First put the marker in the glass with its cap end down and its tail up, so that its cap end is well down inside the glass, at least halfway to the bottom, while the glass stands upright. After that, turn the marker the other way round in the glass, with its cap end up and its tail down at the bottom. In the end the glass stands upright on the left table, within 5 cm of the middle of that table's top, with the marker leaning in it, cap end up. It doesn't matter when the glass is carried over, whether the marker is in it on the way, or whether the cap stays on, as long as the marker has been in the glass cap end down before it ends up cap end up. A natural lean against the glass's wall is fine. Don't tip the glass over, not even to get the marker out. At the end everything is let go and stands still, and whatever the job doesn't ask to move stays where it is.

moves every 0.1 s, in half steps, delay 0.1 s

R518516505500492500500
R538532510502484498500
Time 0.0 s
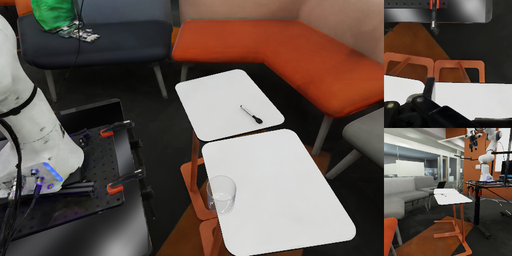C544 R454539423480598496466497594088e373471353

R559550513502474498500
R573562514502468498500
R581566514502464498500
R583568516502464500500
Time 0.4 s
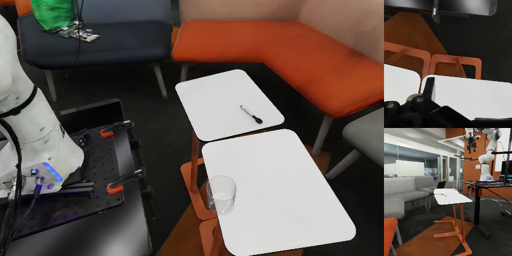C544 R460545426482598496456496590088e378470356

R583566516502464498500
R583564516502462498500
R583560518502462498500
R583558518504462498500
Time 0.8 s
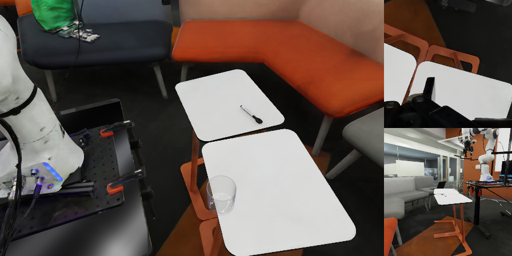C544 R471556428483598494442495581088e387468360

R585558520504462498500
R587558521504462498500
R589560523502462498500
R589560523502462498500
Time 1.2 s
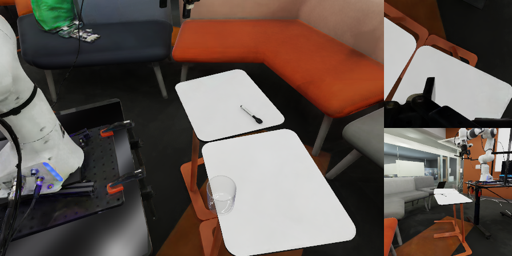C544 R481565430485599494428493569088e397467365

R589562525502462498500
R589562523502462498500
R589562523502462496500
R591564523502462496500
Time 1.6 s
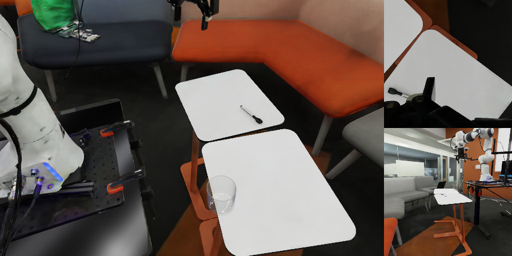C544 R492575433487599494417493556088e408468370

R589564521502462496488
R589564521502462498488
R591566521504462498476
R591566521504464498486
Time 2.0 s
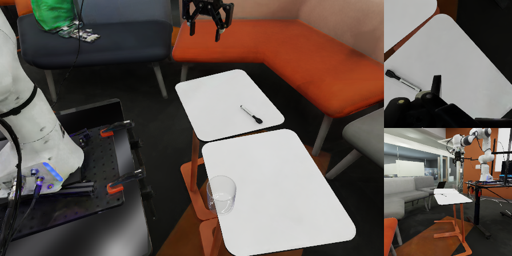C544 R501585435490599493409493540076e418471375

R593568519504464496473
R593570519502464496483
R591570519502462496486
R591570519502462496493
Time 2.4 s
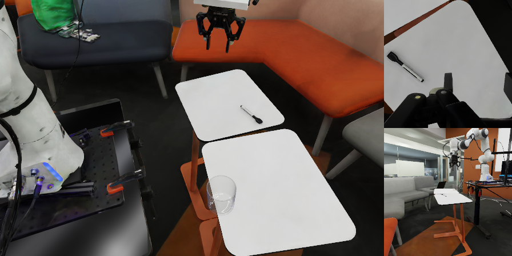C544 R511596438492599494403493524052e429476380

R591572519504462496500
R591572519504462496500
R589574519504462496500
R589574521504462496500
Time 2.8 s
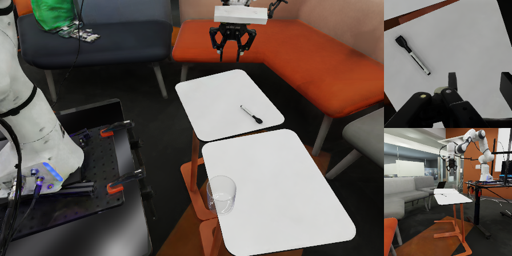C544 R521607440494600495400494507049e439483384

R587576523504462496500
R587576523504462496500
R587578525504462496500
R585580524504464496500
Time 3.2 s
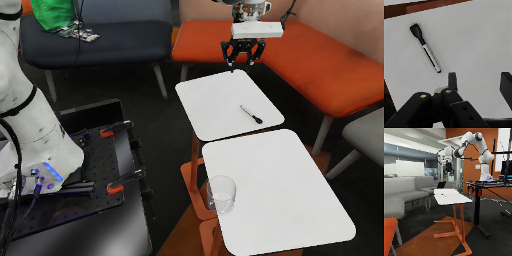C544 R531618441496600496401495489049e448491387

R585580524504464496500
R585582524506462496500
R581578524506464496500
R573570522506468498500
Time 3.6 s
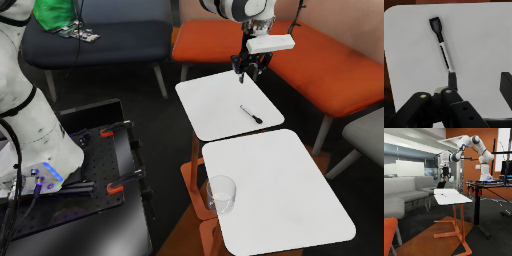C544 R539629443497600496404496472049e457501390

R565558521504472498500
R551538519504480496500
R545530516504484496500
R541524514504486496500
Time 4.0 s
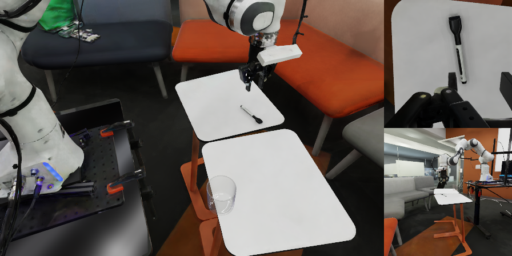C544 R545638445498600498408497462049e462510391

R539522512504486496500
R537520512504486498500
R534520510502488498500
R532518510502488498500
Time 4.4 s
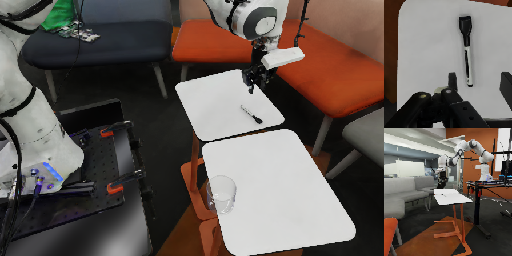C544 R548641446498600498410498457049e464513391

R530518510502488498500
R530518510502488498500
R526514507502490498500
R524508505502494498500
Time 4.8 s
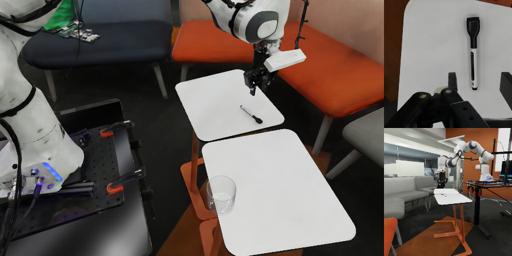C544 R550644447499600499411498454049e466516391

R520504505
R520500505
R518500505
R516500505
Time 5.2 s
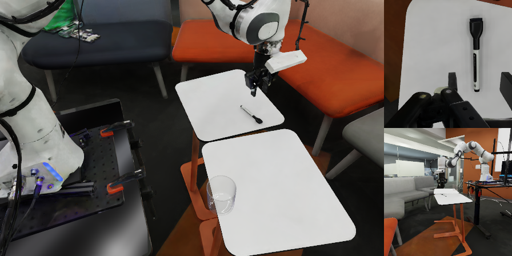C544 R551644447499600499412499453049e466518391

R514500503
R510502501
R504502500
hold
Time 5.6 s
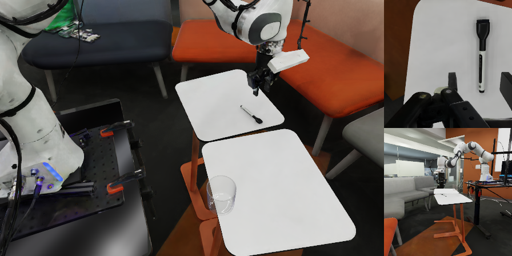C544 R553645447500600500412500452049e467519391

hold
R496498500
R496496500
R496496498
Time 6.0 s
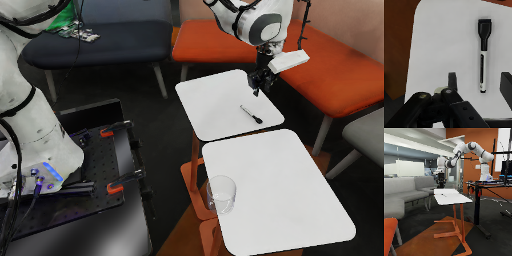C544 R553645448500600500413500452049e467519391

R496498498
R496498498
R498498498
R498496498
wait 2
R482514501
R466532502500498500500
R458554504500496500500
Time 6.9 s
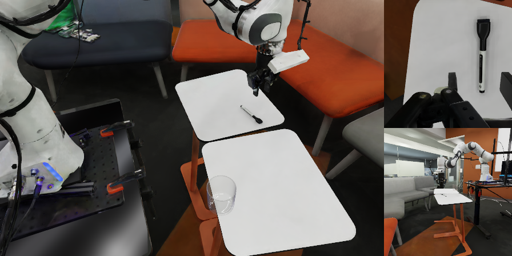C544 R552645447499600500413499451049e467519391

R456572504
R468582504502496496500
R478584503
R490566501502500494500
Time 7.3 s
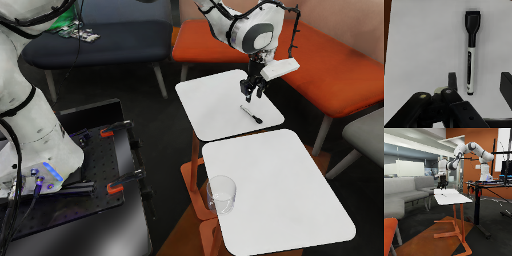C544 R546654448497600499414497449049e468521392

R498558502502500494492
R504548502502502494492
R508544502502502494493
R510542503502502494500
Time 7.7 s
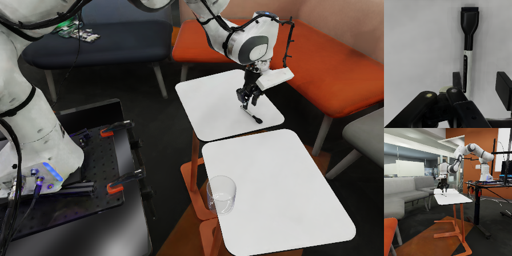C544 R543661448496600499415496448040e469525393

R514534505502502492500
R516530505502502492488
R516528505502502492488
R516530505500502492490
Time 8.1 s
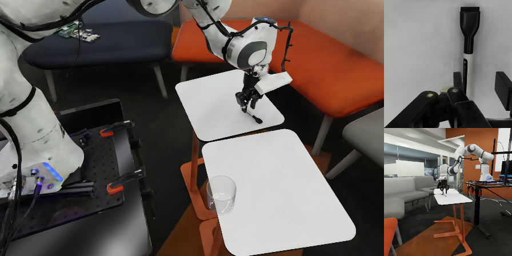C544 R543665447496600499415496448034e469528393

R516532505500502492500
R514532505502502492500
R514526507502504492500
R514520505502504494500
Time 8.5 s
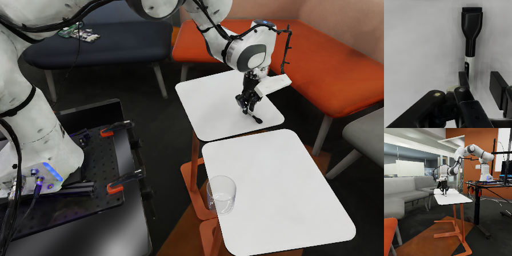C544 R543668448497600499415497447028e470530393

R516516505502504494500
R516512505500504494500
R514512503500502494500
R512512503500502494500
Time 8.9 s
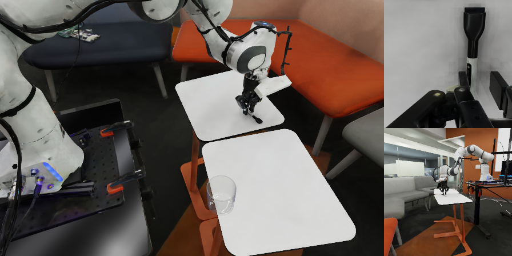C544 R544668448497600499415497447028e470531394

R510512503500502494500
R508510502
R504504502
hold
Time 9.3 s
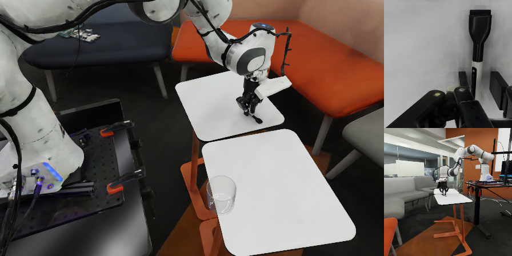C544 R545670448499600499415499448028e470532394

hold
hold
hold
hold
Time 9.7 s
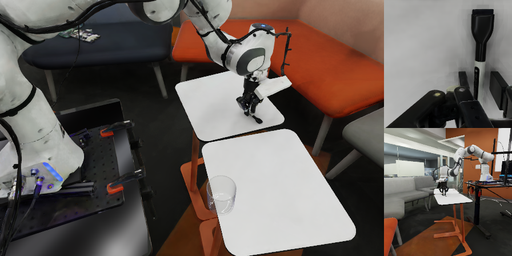C544 R545670448500600499414500448028e470532395

R498498498500500500472
R498498498500500500472
R498496498500500500474
R498496498500500502484
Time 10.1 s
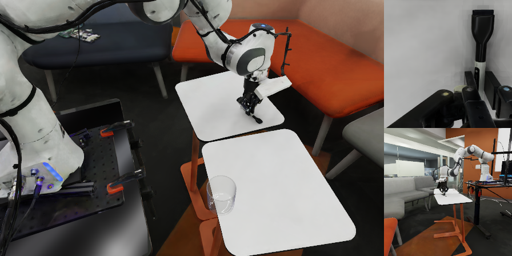C544 R545670448500600499414500448013e470532395

R498494500500500502490
R498492500500500502490
R496466494500500502490
R495438490
R487410475504502502490
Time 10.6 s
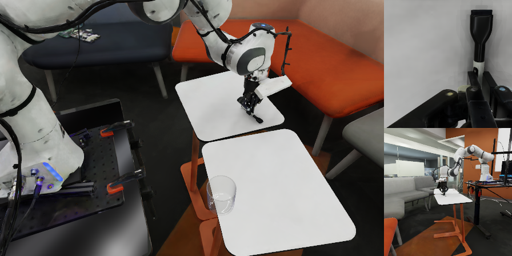C544 R546669448501600500414500448010e470531394

R474390457504504504490
R459390440510508509490
R447398433514512509490
R440412427517514511490
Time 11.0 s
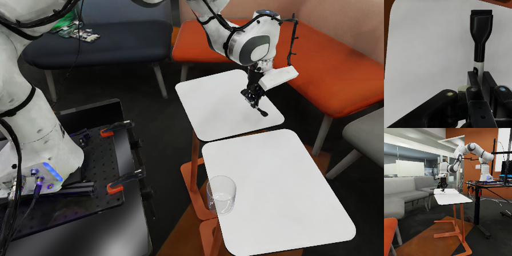C544 R548657444502600501413502451010e468521390

R436422425519514511490
R432432422522512509490
R434436422522510509490
R432440420522508507490
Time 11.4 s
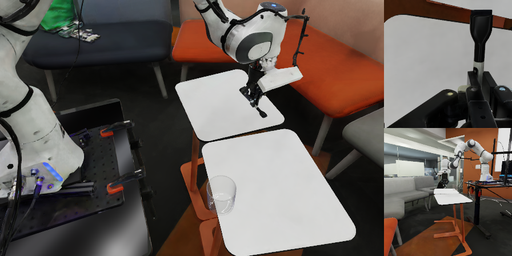C544 R544647433499600509409503460010e466509379

R434442420522508507490
R434446420522508505490
R436448419520510505490
R436452419520510505490
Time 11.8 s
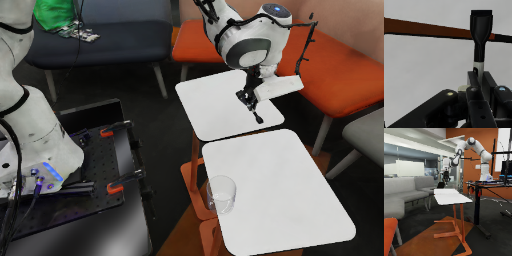C544 R539641421498598518406504467010e462500368

R438454419520510505490
R438458419520508503490
R440462417520508503490
R440464417520508503490
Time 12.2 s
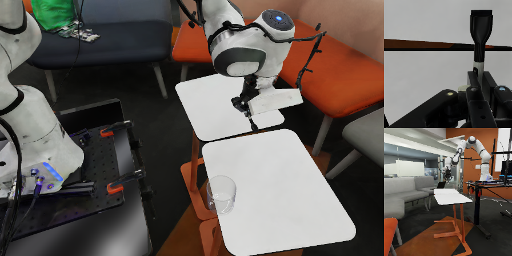C544 R533636408497596527403504475010e457494357

R442466417518510503490
R444470419518510501490
R444472419518510501490
R444474419518510501490
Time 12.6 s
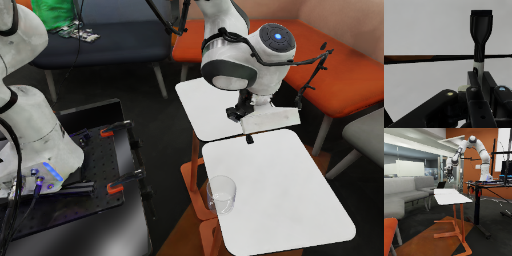C544 R528633394497594535402503483010e452490347

R444476419518508501490
R444476419518508501490
R442478423520508503490
R442478425520508503490
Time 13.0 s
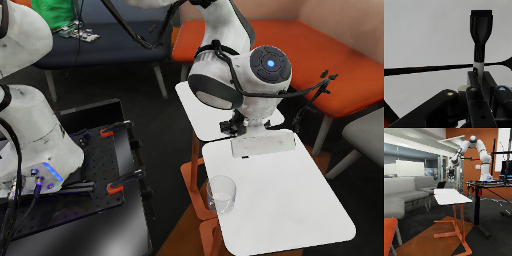C544 R523632380500590543400504491010e446488338

R444478425520508503490
R444480427520508503490
R446480427522508503490
R449482435520506503490
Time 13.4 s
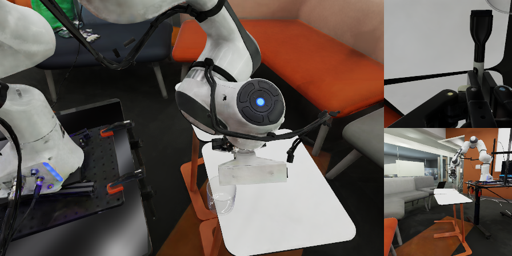C544 R518632366502587550400503499010e440487331

R455482446520506501490
R462484458516504501490
R469484480514500501490
R473486489512498501490
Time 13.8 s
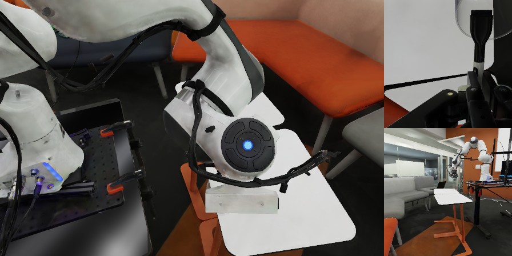C544 R513631355503584555400501505010e436487325

R476488491512498499490
R478488491512500499490
R481488489512500499490
R481488489512498499490
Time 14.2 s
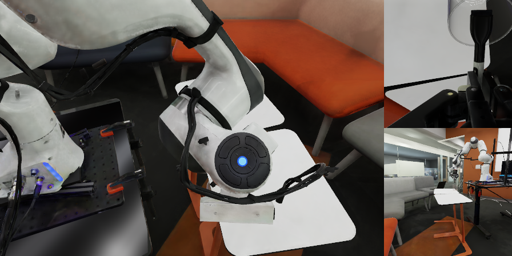C544 R511631352504582557400499507010e435487324

R482490491512498497490
R484488493512498497490
R486488493512498497490
R490488499510498497490
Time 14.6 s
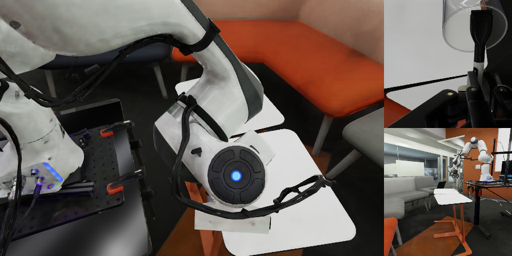C544 R509632349504581558400499509010e433487323

R494488506510498497490
R495488510510496497490
R495488514510496497490
R495488512508496496490
R495488512508496496490
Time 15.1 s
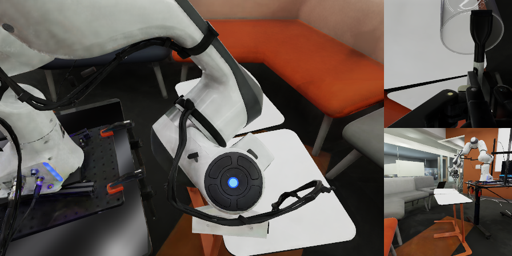C544 R509631348504581559400498509010e433487322

R498490508508496496490
R498490504504496496490
R500492500
R502494500
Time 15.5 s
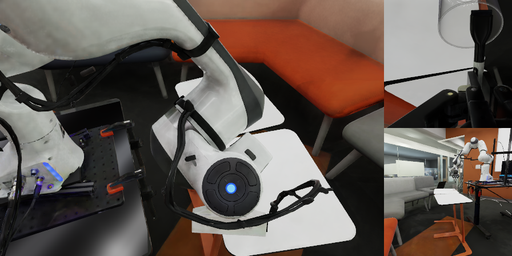C544 R508631349504579561400500508010e433487322

R502496500
hold
hold
hold
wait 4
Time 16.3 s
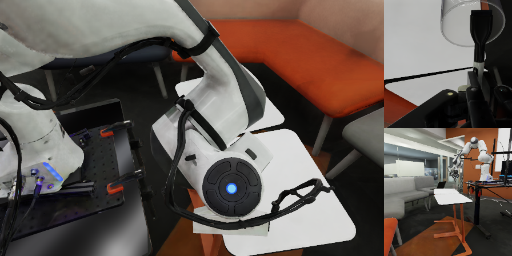C544 R509630349505579561400501507010e433487322

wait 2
R499506518516502501490
R500508534532502500490
R504524538546502496490
R512538535556502493490
R519564523550502493490
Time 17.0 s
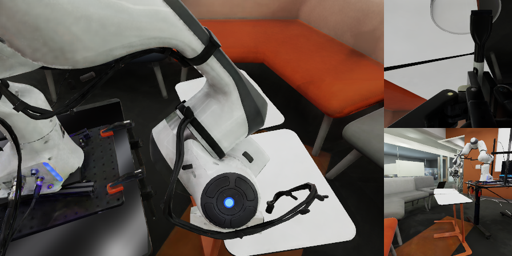C544 R506630354503571570400498506010e433489319

R521582513540504494490
R522574507528502495490
R518570503518500497490
R514562499510498497490e515580449
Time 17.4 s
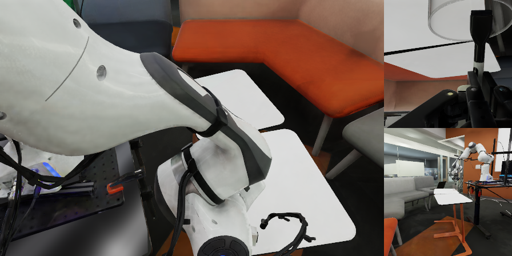C544 R507637356506557582400499508010e435502307

R510558493e510568458
R506556492
R507550490
R505548490
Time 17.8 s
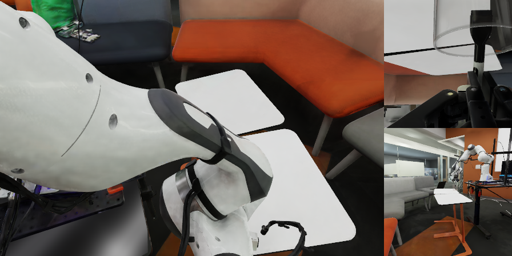C544 R508642357506554584400500508010e437508302

R503548490
R503548490
R501550490e501548474
R501552490e499550472
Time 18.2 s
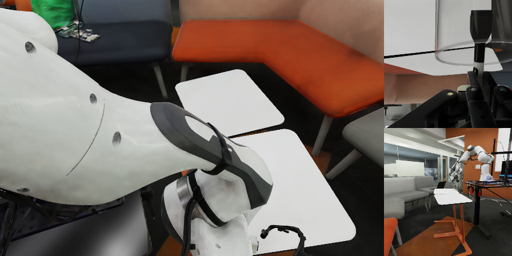C544 R509644356506553584400499508010e437511301

R502548492
R504540494
R506534496
R508530496
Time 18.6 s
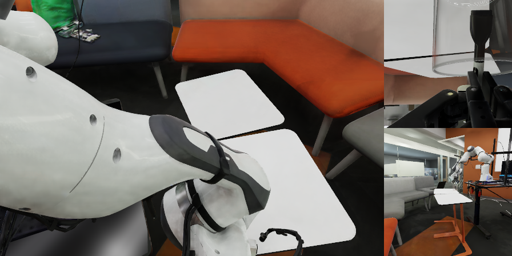C544 R508647355506553585400500507010e437514299

R508528496
R506528496
R506524498
R506516502
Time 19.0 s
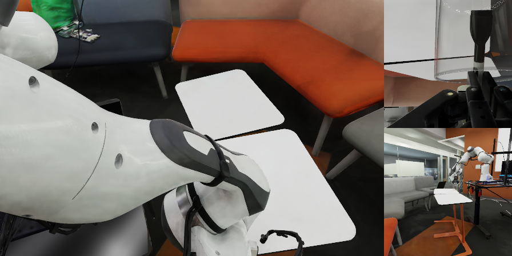C544 R508649355506554584400501506010e437516298

R504508502
hold
R500496498
R498494498
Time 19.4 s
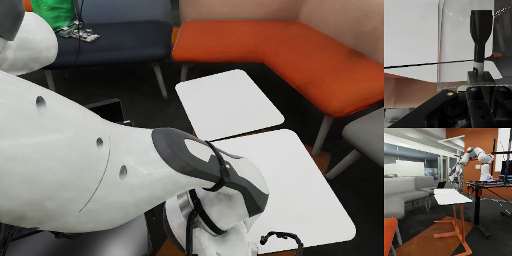C544 R509651355506554584400500507010e438518297

R498496498
R496496500
R496498500
R496498500
R496498500
R496498500
R496498500
R496482504
R496466506
R495440510
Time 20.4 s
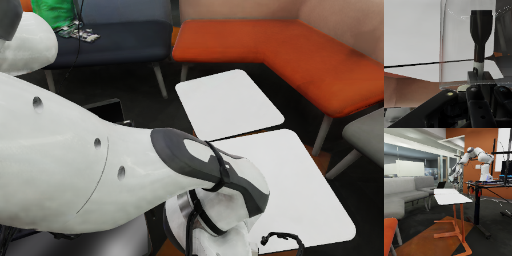C544 R510651355506554584400500507010e437517297

R493420514
R489406513497506512490
R485398513495514520490
R483398513492520530490
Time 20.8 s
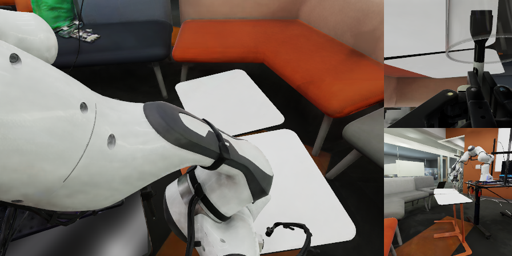C544 R511642356506555583400499508010e435511300

R481398515490524536490
R481424511497546566490
R482450507501566594490
R484474505506584614490
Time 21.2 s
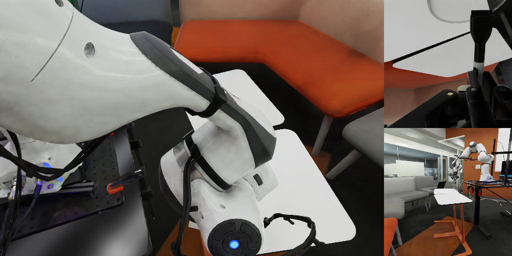C544 R511630358506559580406477525010e433498308

R486488503510592623490
R490494503512596625490
R494492502511598627490
R496490500511598627490
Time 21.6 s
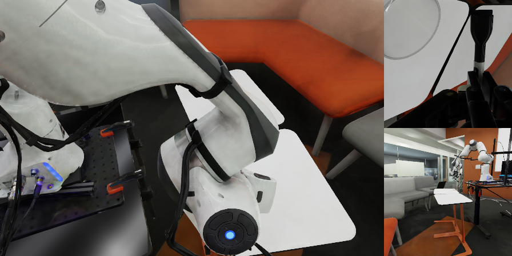C544 R510629358506560579456430556010e435493315

R498488500511598629490
R500486502511600629490
R502486502511600629490
R504486502511602629490
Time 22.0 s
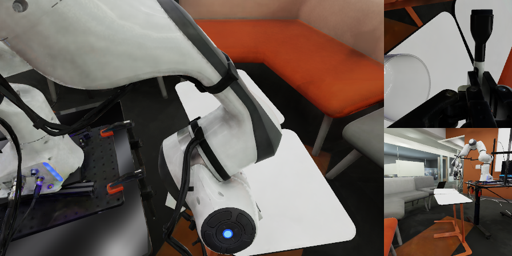C544 R509629358505561579535425555010e438491320

R504486502513602629490
R504506498509586605490
R504526494504568580490e529506526
R504546492499554560490e535516518
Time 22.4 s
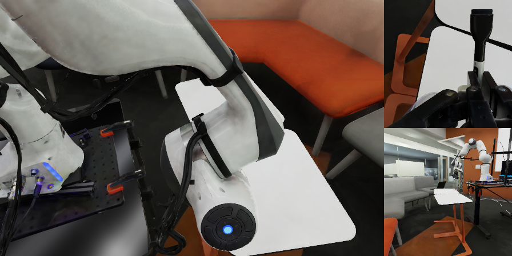C544 R509630358505562578589462524010e440490325

R507558488497546550490
R511568489494544546490
R513576487494542546490
R515576485496532532490
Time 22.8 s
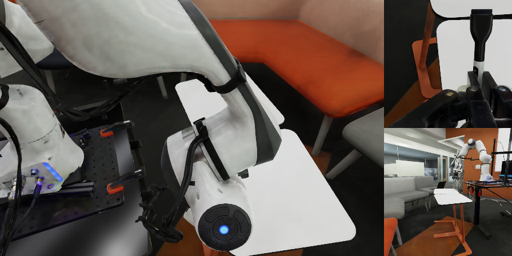C544 R507636356505565575599488504010e444492327

R517572485499522520490
R515564485501514510490
R515558487502510504490
R515546489502508502490
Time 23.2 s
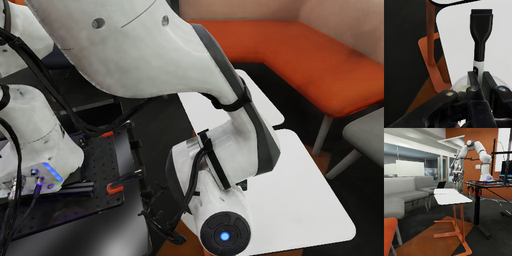C544 R507644355504567574600499495010e448496325

R515540491500508502490
R515536491
R515534491
R512536493
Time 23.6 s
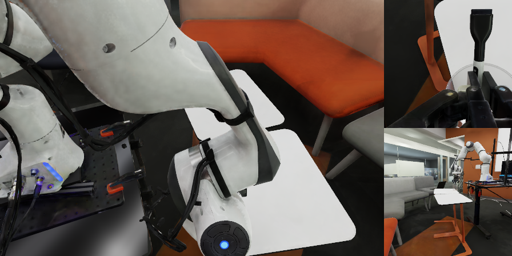C544 R507648354505567574600500494010e450499324

R512536493
R510534493
R510528495
R510524495
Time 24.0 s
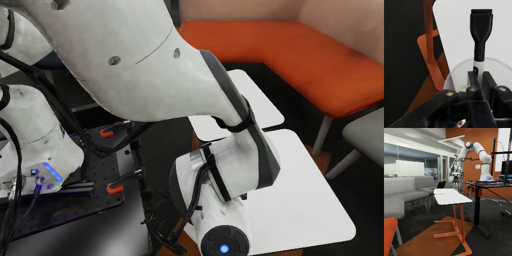C544 R508650353505567574600500493010e451501323

R510520495
R510518495
R510518495
R508516496
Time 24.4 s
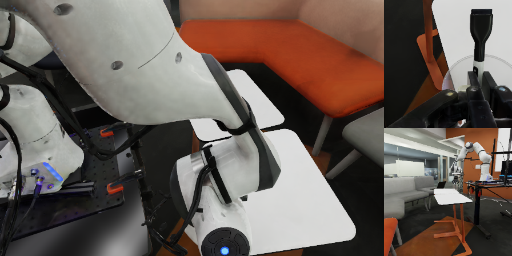C544 R508651353505567574600500493010e451502322

R506512500
R504508500
hold
hold
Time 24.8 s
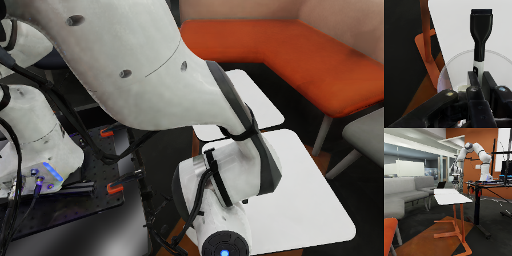C544 R509653353506567574600500491010e453503322

hold
R498496500
R498496500
R498496502
R498496502
R498496500
R498496500
R498496502
R498496502500500500520
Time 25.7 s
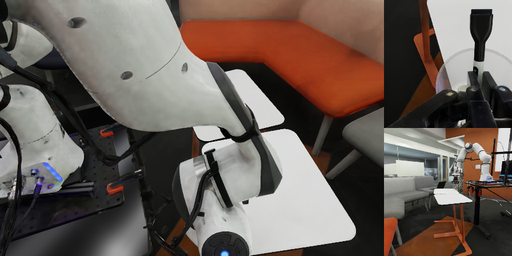C544 R509653353506567574600500491010e453504322

R498494500500498500520
R498494502500500500520
R498492502500500500511
R498488502
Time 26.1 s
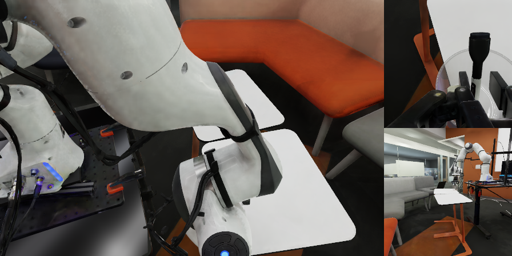C544 R509653353506567574600500492029e453503322

R498484502
R496466500496502502500
R494450498490504503500
R492438498476510509500
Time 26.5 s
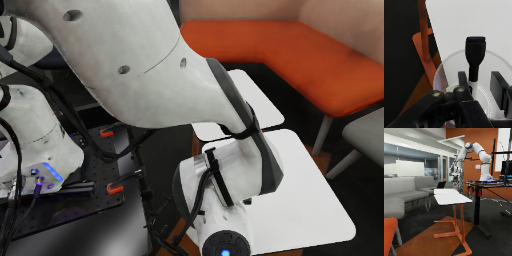C544 R510652352507568573600499492029e452502324

R492434496461516514500
R492434498451520515500
R492432500447522517500
R492434496447524517500
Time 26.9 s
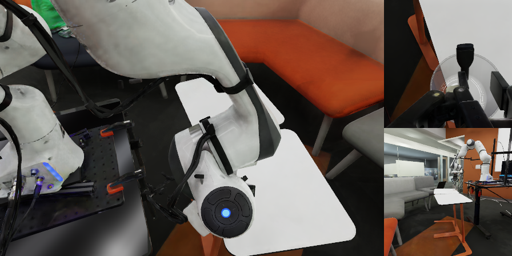C544 R512644350509579560599500485029e448492332

R493438488447524517500
R499454478447524517509
R509468472447524517509
R515498475447524517508
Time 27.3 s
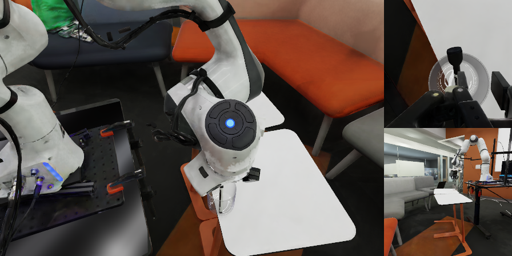C544 R513636349508593536597502474035e443483346

R517522479447524515500
R515546485451522513500
R513562489453522512500
R511574489468516508500
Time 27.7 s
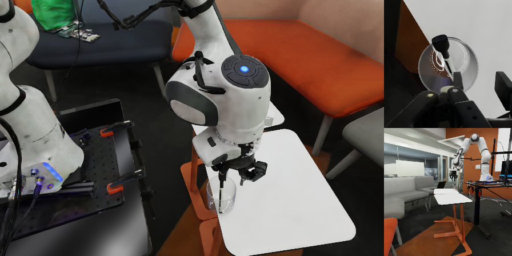C544 R516636347503599511593501464038e444482356

R511578489480510505500
R513572485490506503500
R515564479494504504500
R517546481
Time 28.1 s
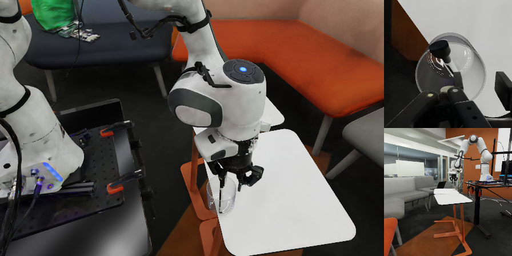C544 R515645347501600502591500460038e450487362

R517540487496502502493
R515534491498502500493
R512534493498502500494
R512536495
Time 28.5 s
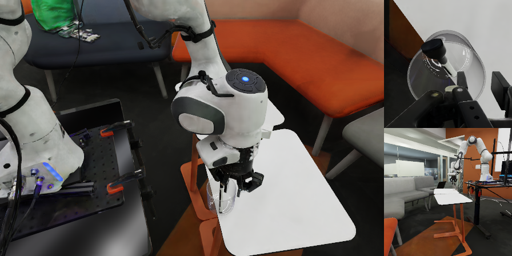C544 R516649346500600500591500459031e454490362

R512536497
R512538499
R512532499
R512528501
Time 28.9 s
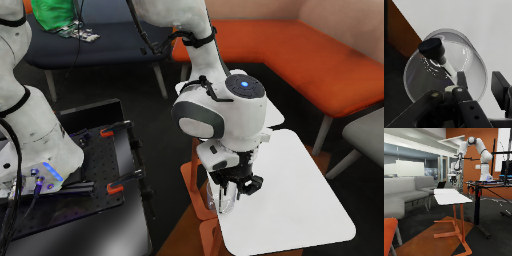C544 R516652345500600499591500460031e456492362

R514522501
R514518503
R512516503
R512516503
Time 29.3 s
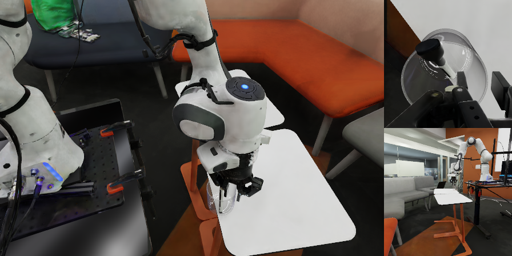C544 R516653345500600499591500460031e457493362

R510516501
R506512498
R504508498
hold
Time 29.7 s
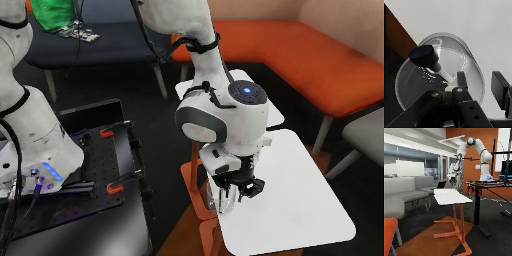C544 R517655345500600500591500458031e458494361

hold
R500496502
R498496500
R498496500
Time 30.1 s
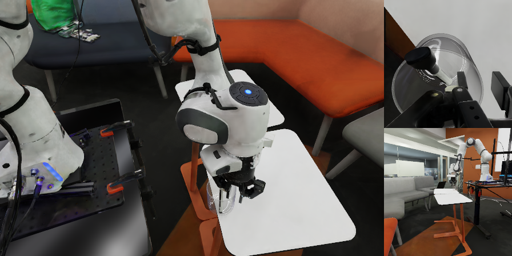C544 R518655345500600500591500459031e459495361

R498496500
R498496500
R498496500
R498496500
R498496500
R498494500500500500468
R498494500500500500468
R498494500500500500471
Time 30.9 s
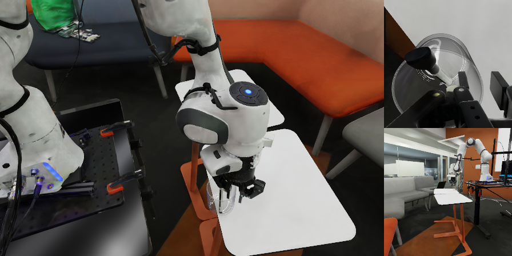C544 R518655345500600500591500459024e459495361

R496494500500500500481
R496494500500500500490
R494494500500500500495
R494486500500500502495
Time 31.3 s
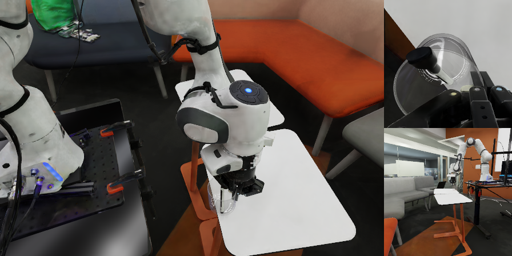C544 R518654345501600500591499459005e458494361

R494478500500500502495
R495460510
R495444520
R495446550
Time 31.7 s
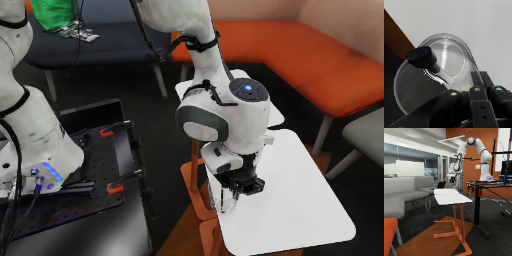C544 R519652345501600500591498459005e457493361

R496454574
R497470592500498504495
R497482596
R497492594500496504495
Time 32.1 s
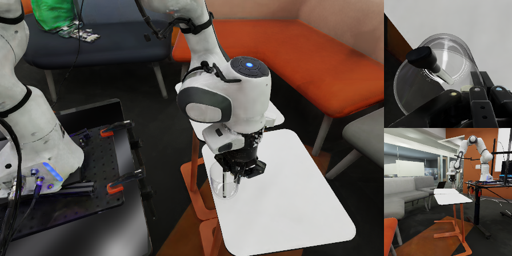C544 R520646356502600500591498459005e453489366

R499496590500496504495
R502496586500496504495
R506496586500496504495
R509496589500494504495
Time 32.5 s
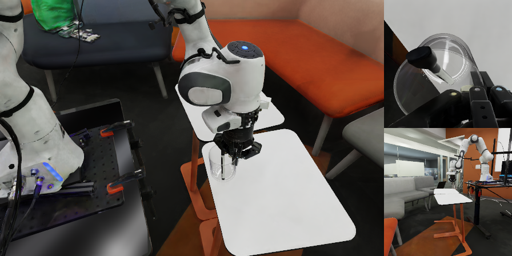C544 R520646370502600500592498461005e452489373

R513498589500494504495
R517500591500496504495
R517502591500496504495
R519506591498496504495
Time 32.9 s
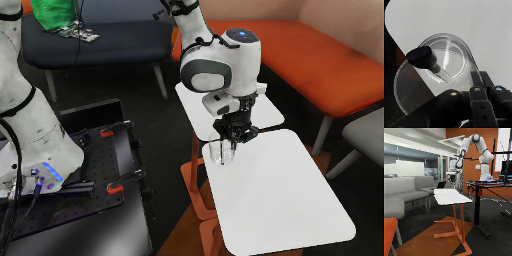C544 R521645384502600501593498464005e450489378

R519510591498496504495
R519514593498496504495
R521514591498494504495
R521516591498494504495
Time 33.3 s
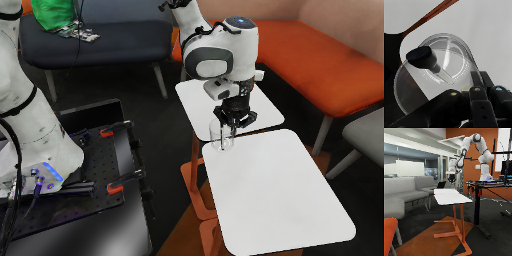C544 R522644398502600501594498466005e449490384

R523514591498494504495
R523514593498496504495
R523514595498496504495
R523516595496496504495
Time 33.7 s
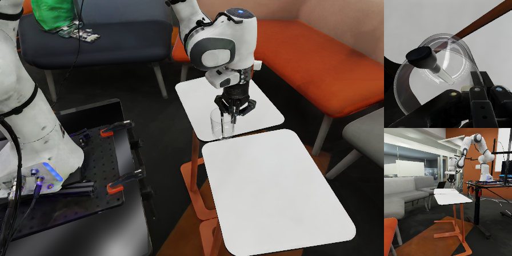C544 R524644411502600501595498469005e449493389

R523516597496494504495
R523516597496494504495
R523516595498494504495
R523516595498496504495
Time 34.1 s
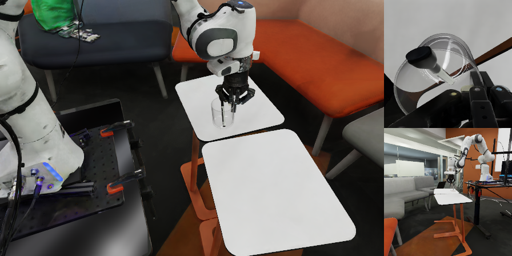C544 R525644425502600501596498472005e449496395

R523516595498496504495
R523516599496496504495
R521518601496494504495
R521520603496494504495
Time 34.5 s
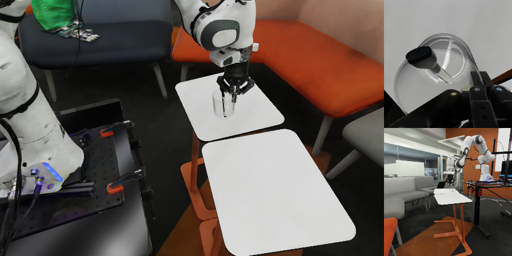C544 R527644438502600501596499474005e449499400

R521520603498494504495
R523522603
R523524603
R518524577
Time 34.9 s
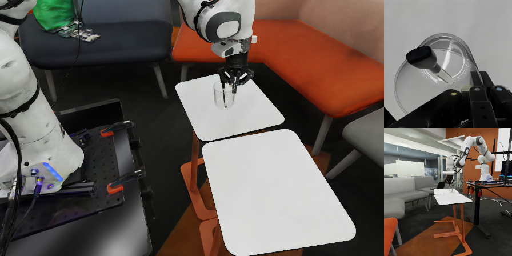C544 R529644452501600501597499476005e449504406

R514530573
R513532567
R513532565
R509536557
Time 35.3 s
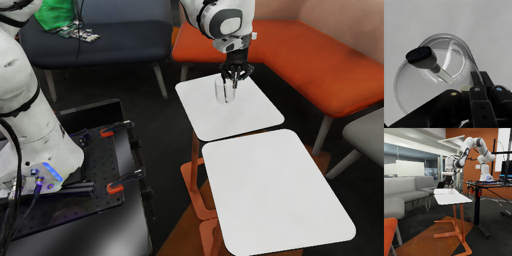C544 R530646461501600501597499476005e450509409

R508540546
R506542538
R504540532
R503538528
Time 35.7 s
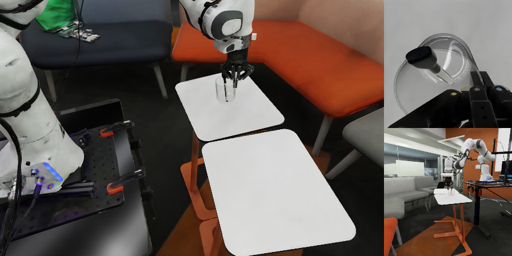C544 R531649465502600501597499476005e451514412

R501536524
R499534522
R499534520
R499528520
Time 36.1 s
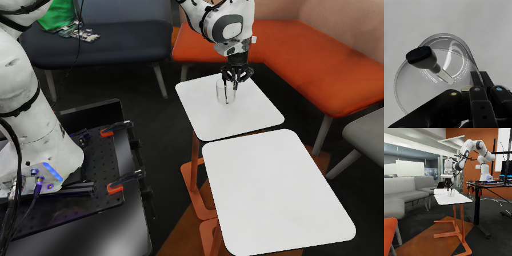C544 R532652466501600500597499476005e452517413

R499522520
R499518520
R497516520
R497514516
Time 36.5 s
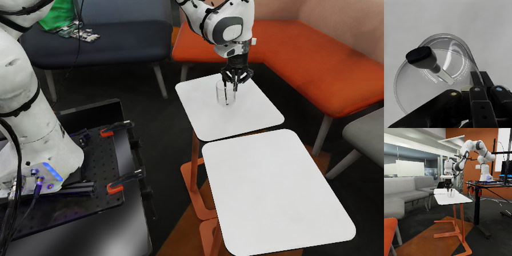C544 R532654467501600500597499477005e452519413

R497510512
R498510508
R498508504
R496508502
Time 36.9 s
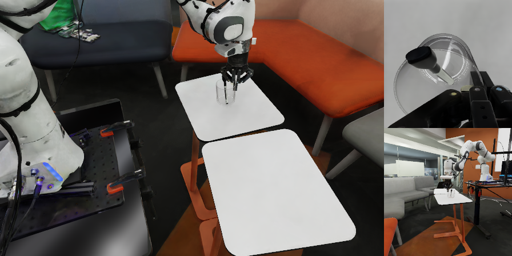C544 R532654469500600500597500477005e453520414

R496508500
R496508500
R496508500
R496508500
R496508500
R496508500
R496508500
R496508498
R498506498500500500527
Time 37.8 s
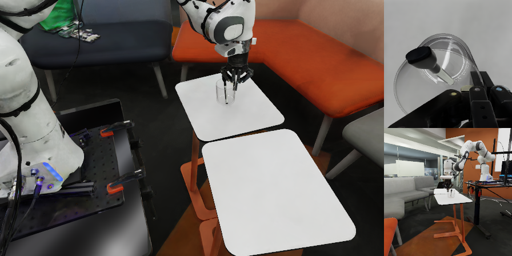C544 R532654469500600500597500477005e453521414

R498506498500500498527
R498506498500500498526
R504494502500500498517
R508480502502500498508
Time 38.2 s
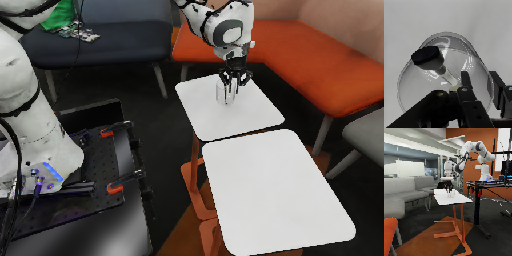C544 R530658468499600499597501477028e453522414

R512472503
R508448498
R506424496
R504388498500500500533
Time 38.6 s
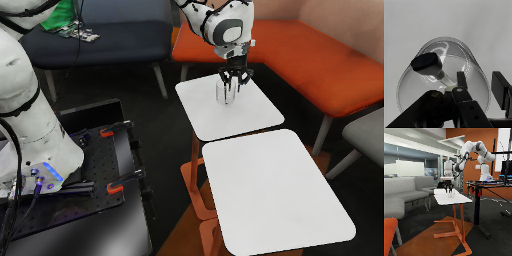C544 R532656470500600500597500476032e453521414

R498362498498500500533
R492346500496500502540
R486342501494500504540
R482384491494498504536
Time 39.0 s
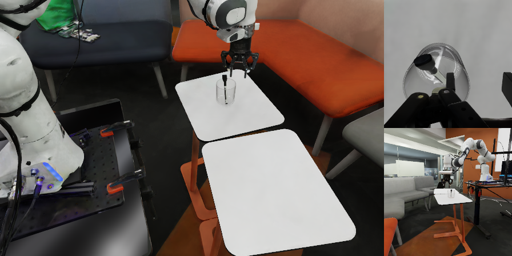C544 R535640474502600502597499476057e450515413

R483428483494498504527
R485466473492500504518
R486488467492500502509
R488492469492500502500
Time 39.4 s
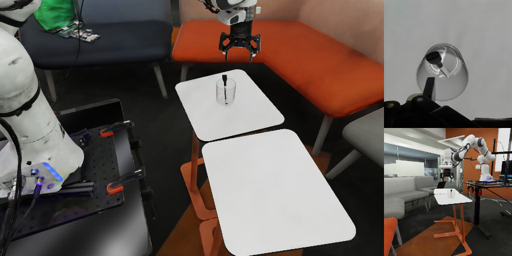C544 R534629476501600503597500476088e448509412

R489490471492498502500
R491486478494498502500
R491484484
R492486492
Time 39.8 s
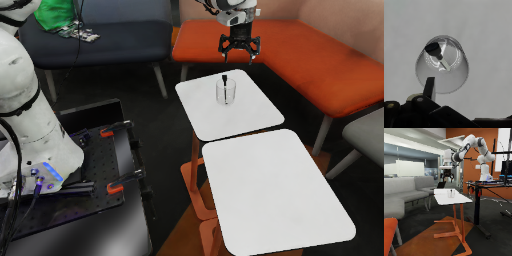C544 R533629473500600500597500477088e447508411

R494490496
R498498498
R500502500
R502504500
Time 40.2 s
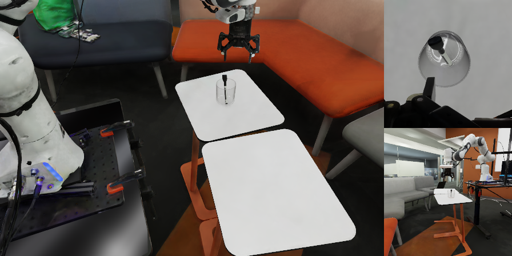C544 R532627472500600500597500477088e447506410

R502504502
R504504502
R504502502
R504502502
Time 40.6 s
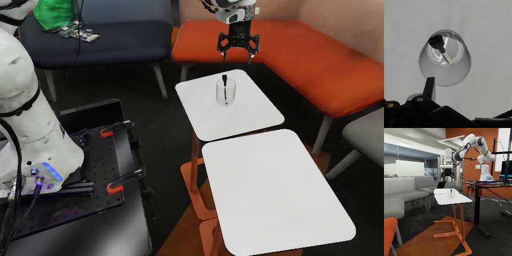C544 R532628472500600499597500477088e447506410

R504502502
R504502502
R504502502
R504502502
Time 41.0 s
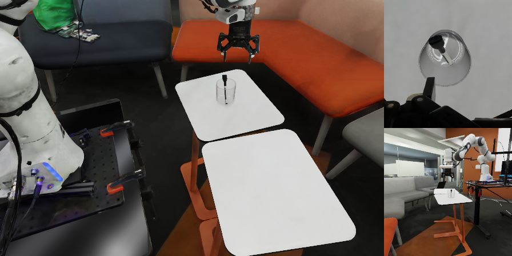C544 R532628472500600499597500477088e447506410

R504502502
R504502504
R504502504
R504502504
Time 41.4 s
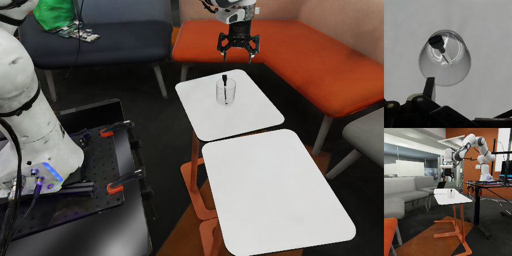C544 R532628472500600499597500477088e447506410

R504502504
R504502504
R504502504
R504502504
R504502502
done
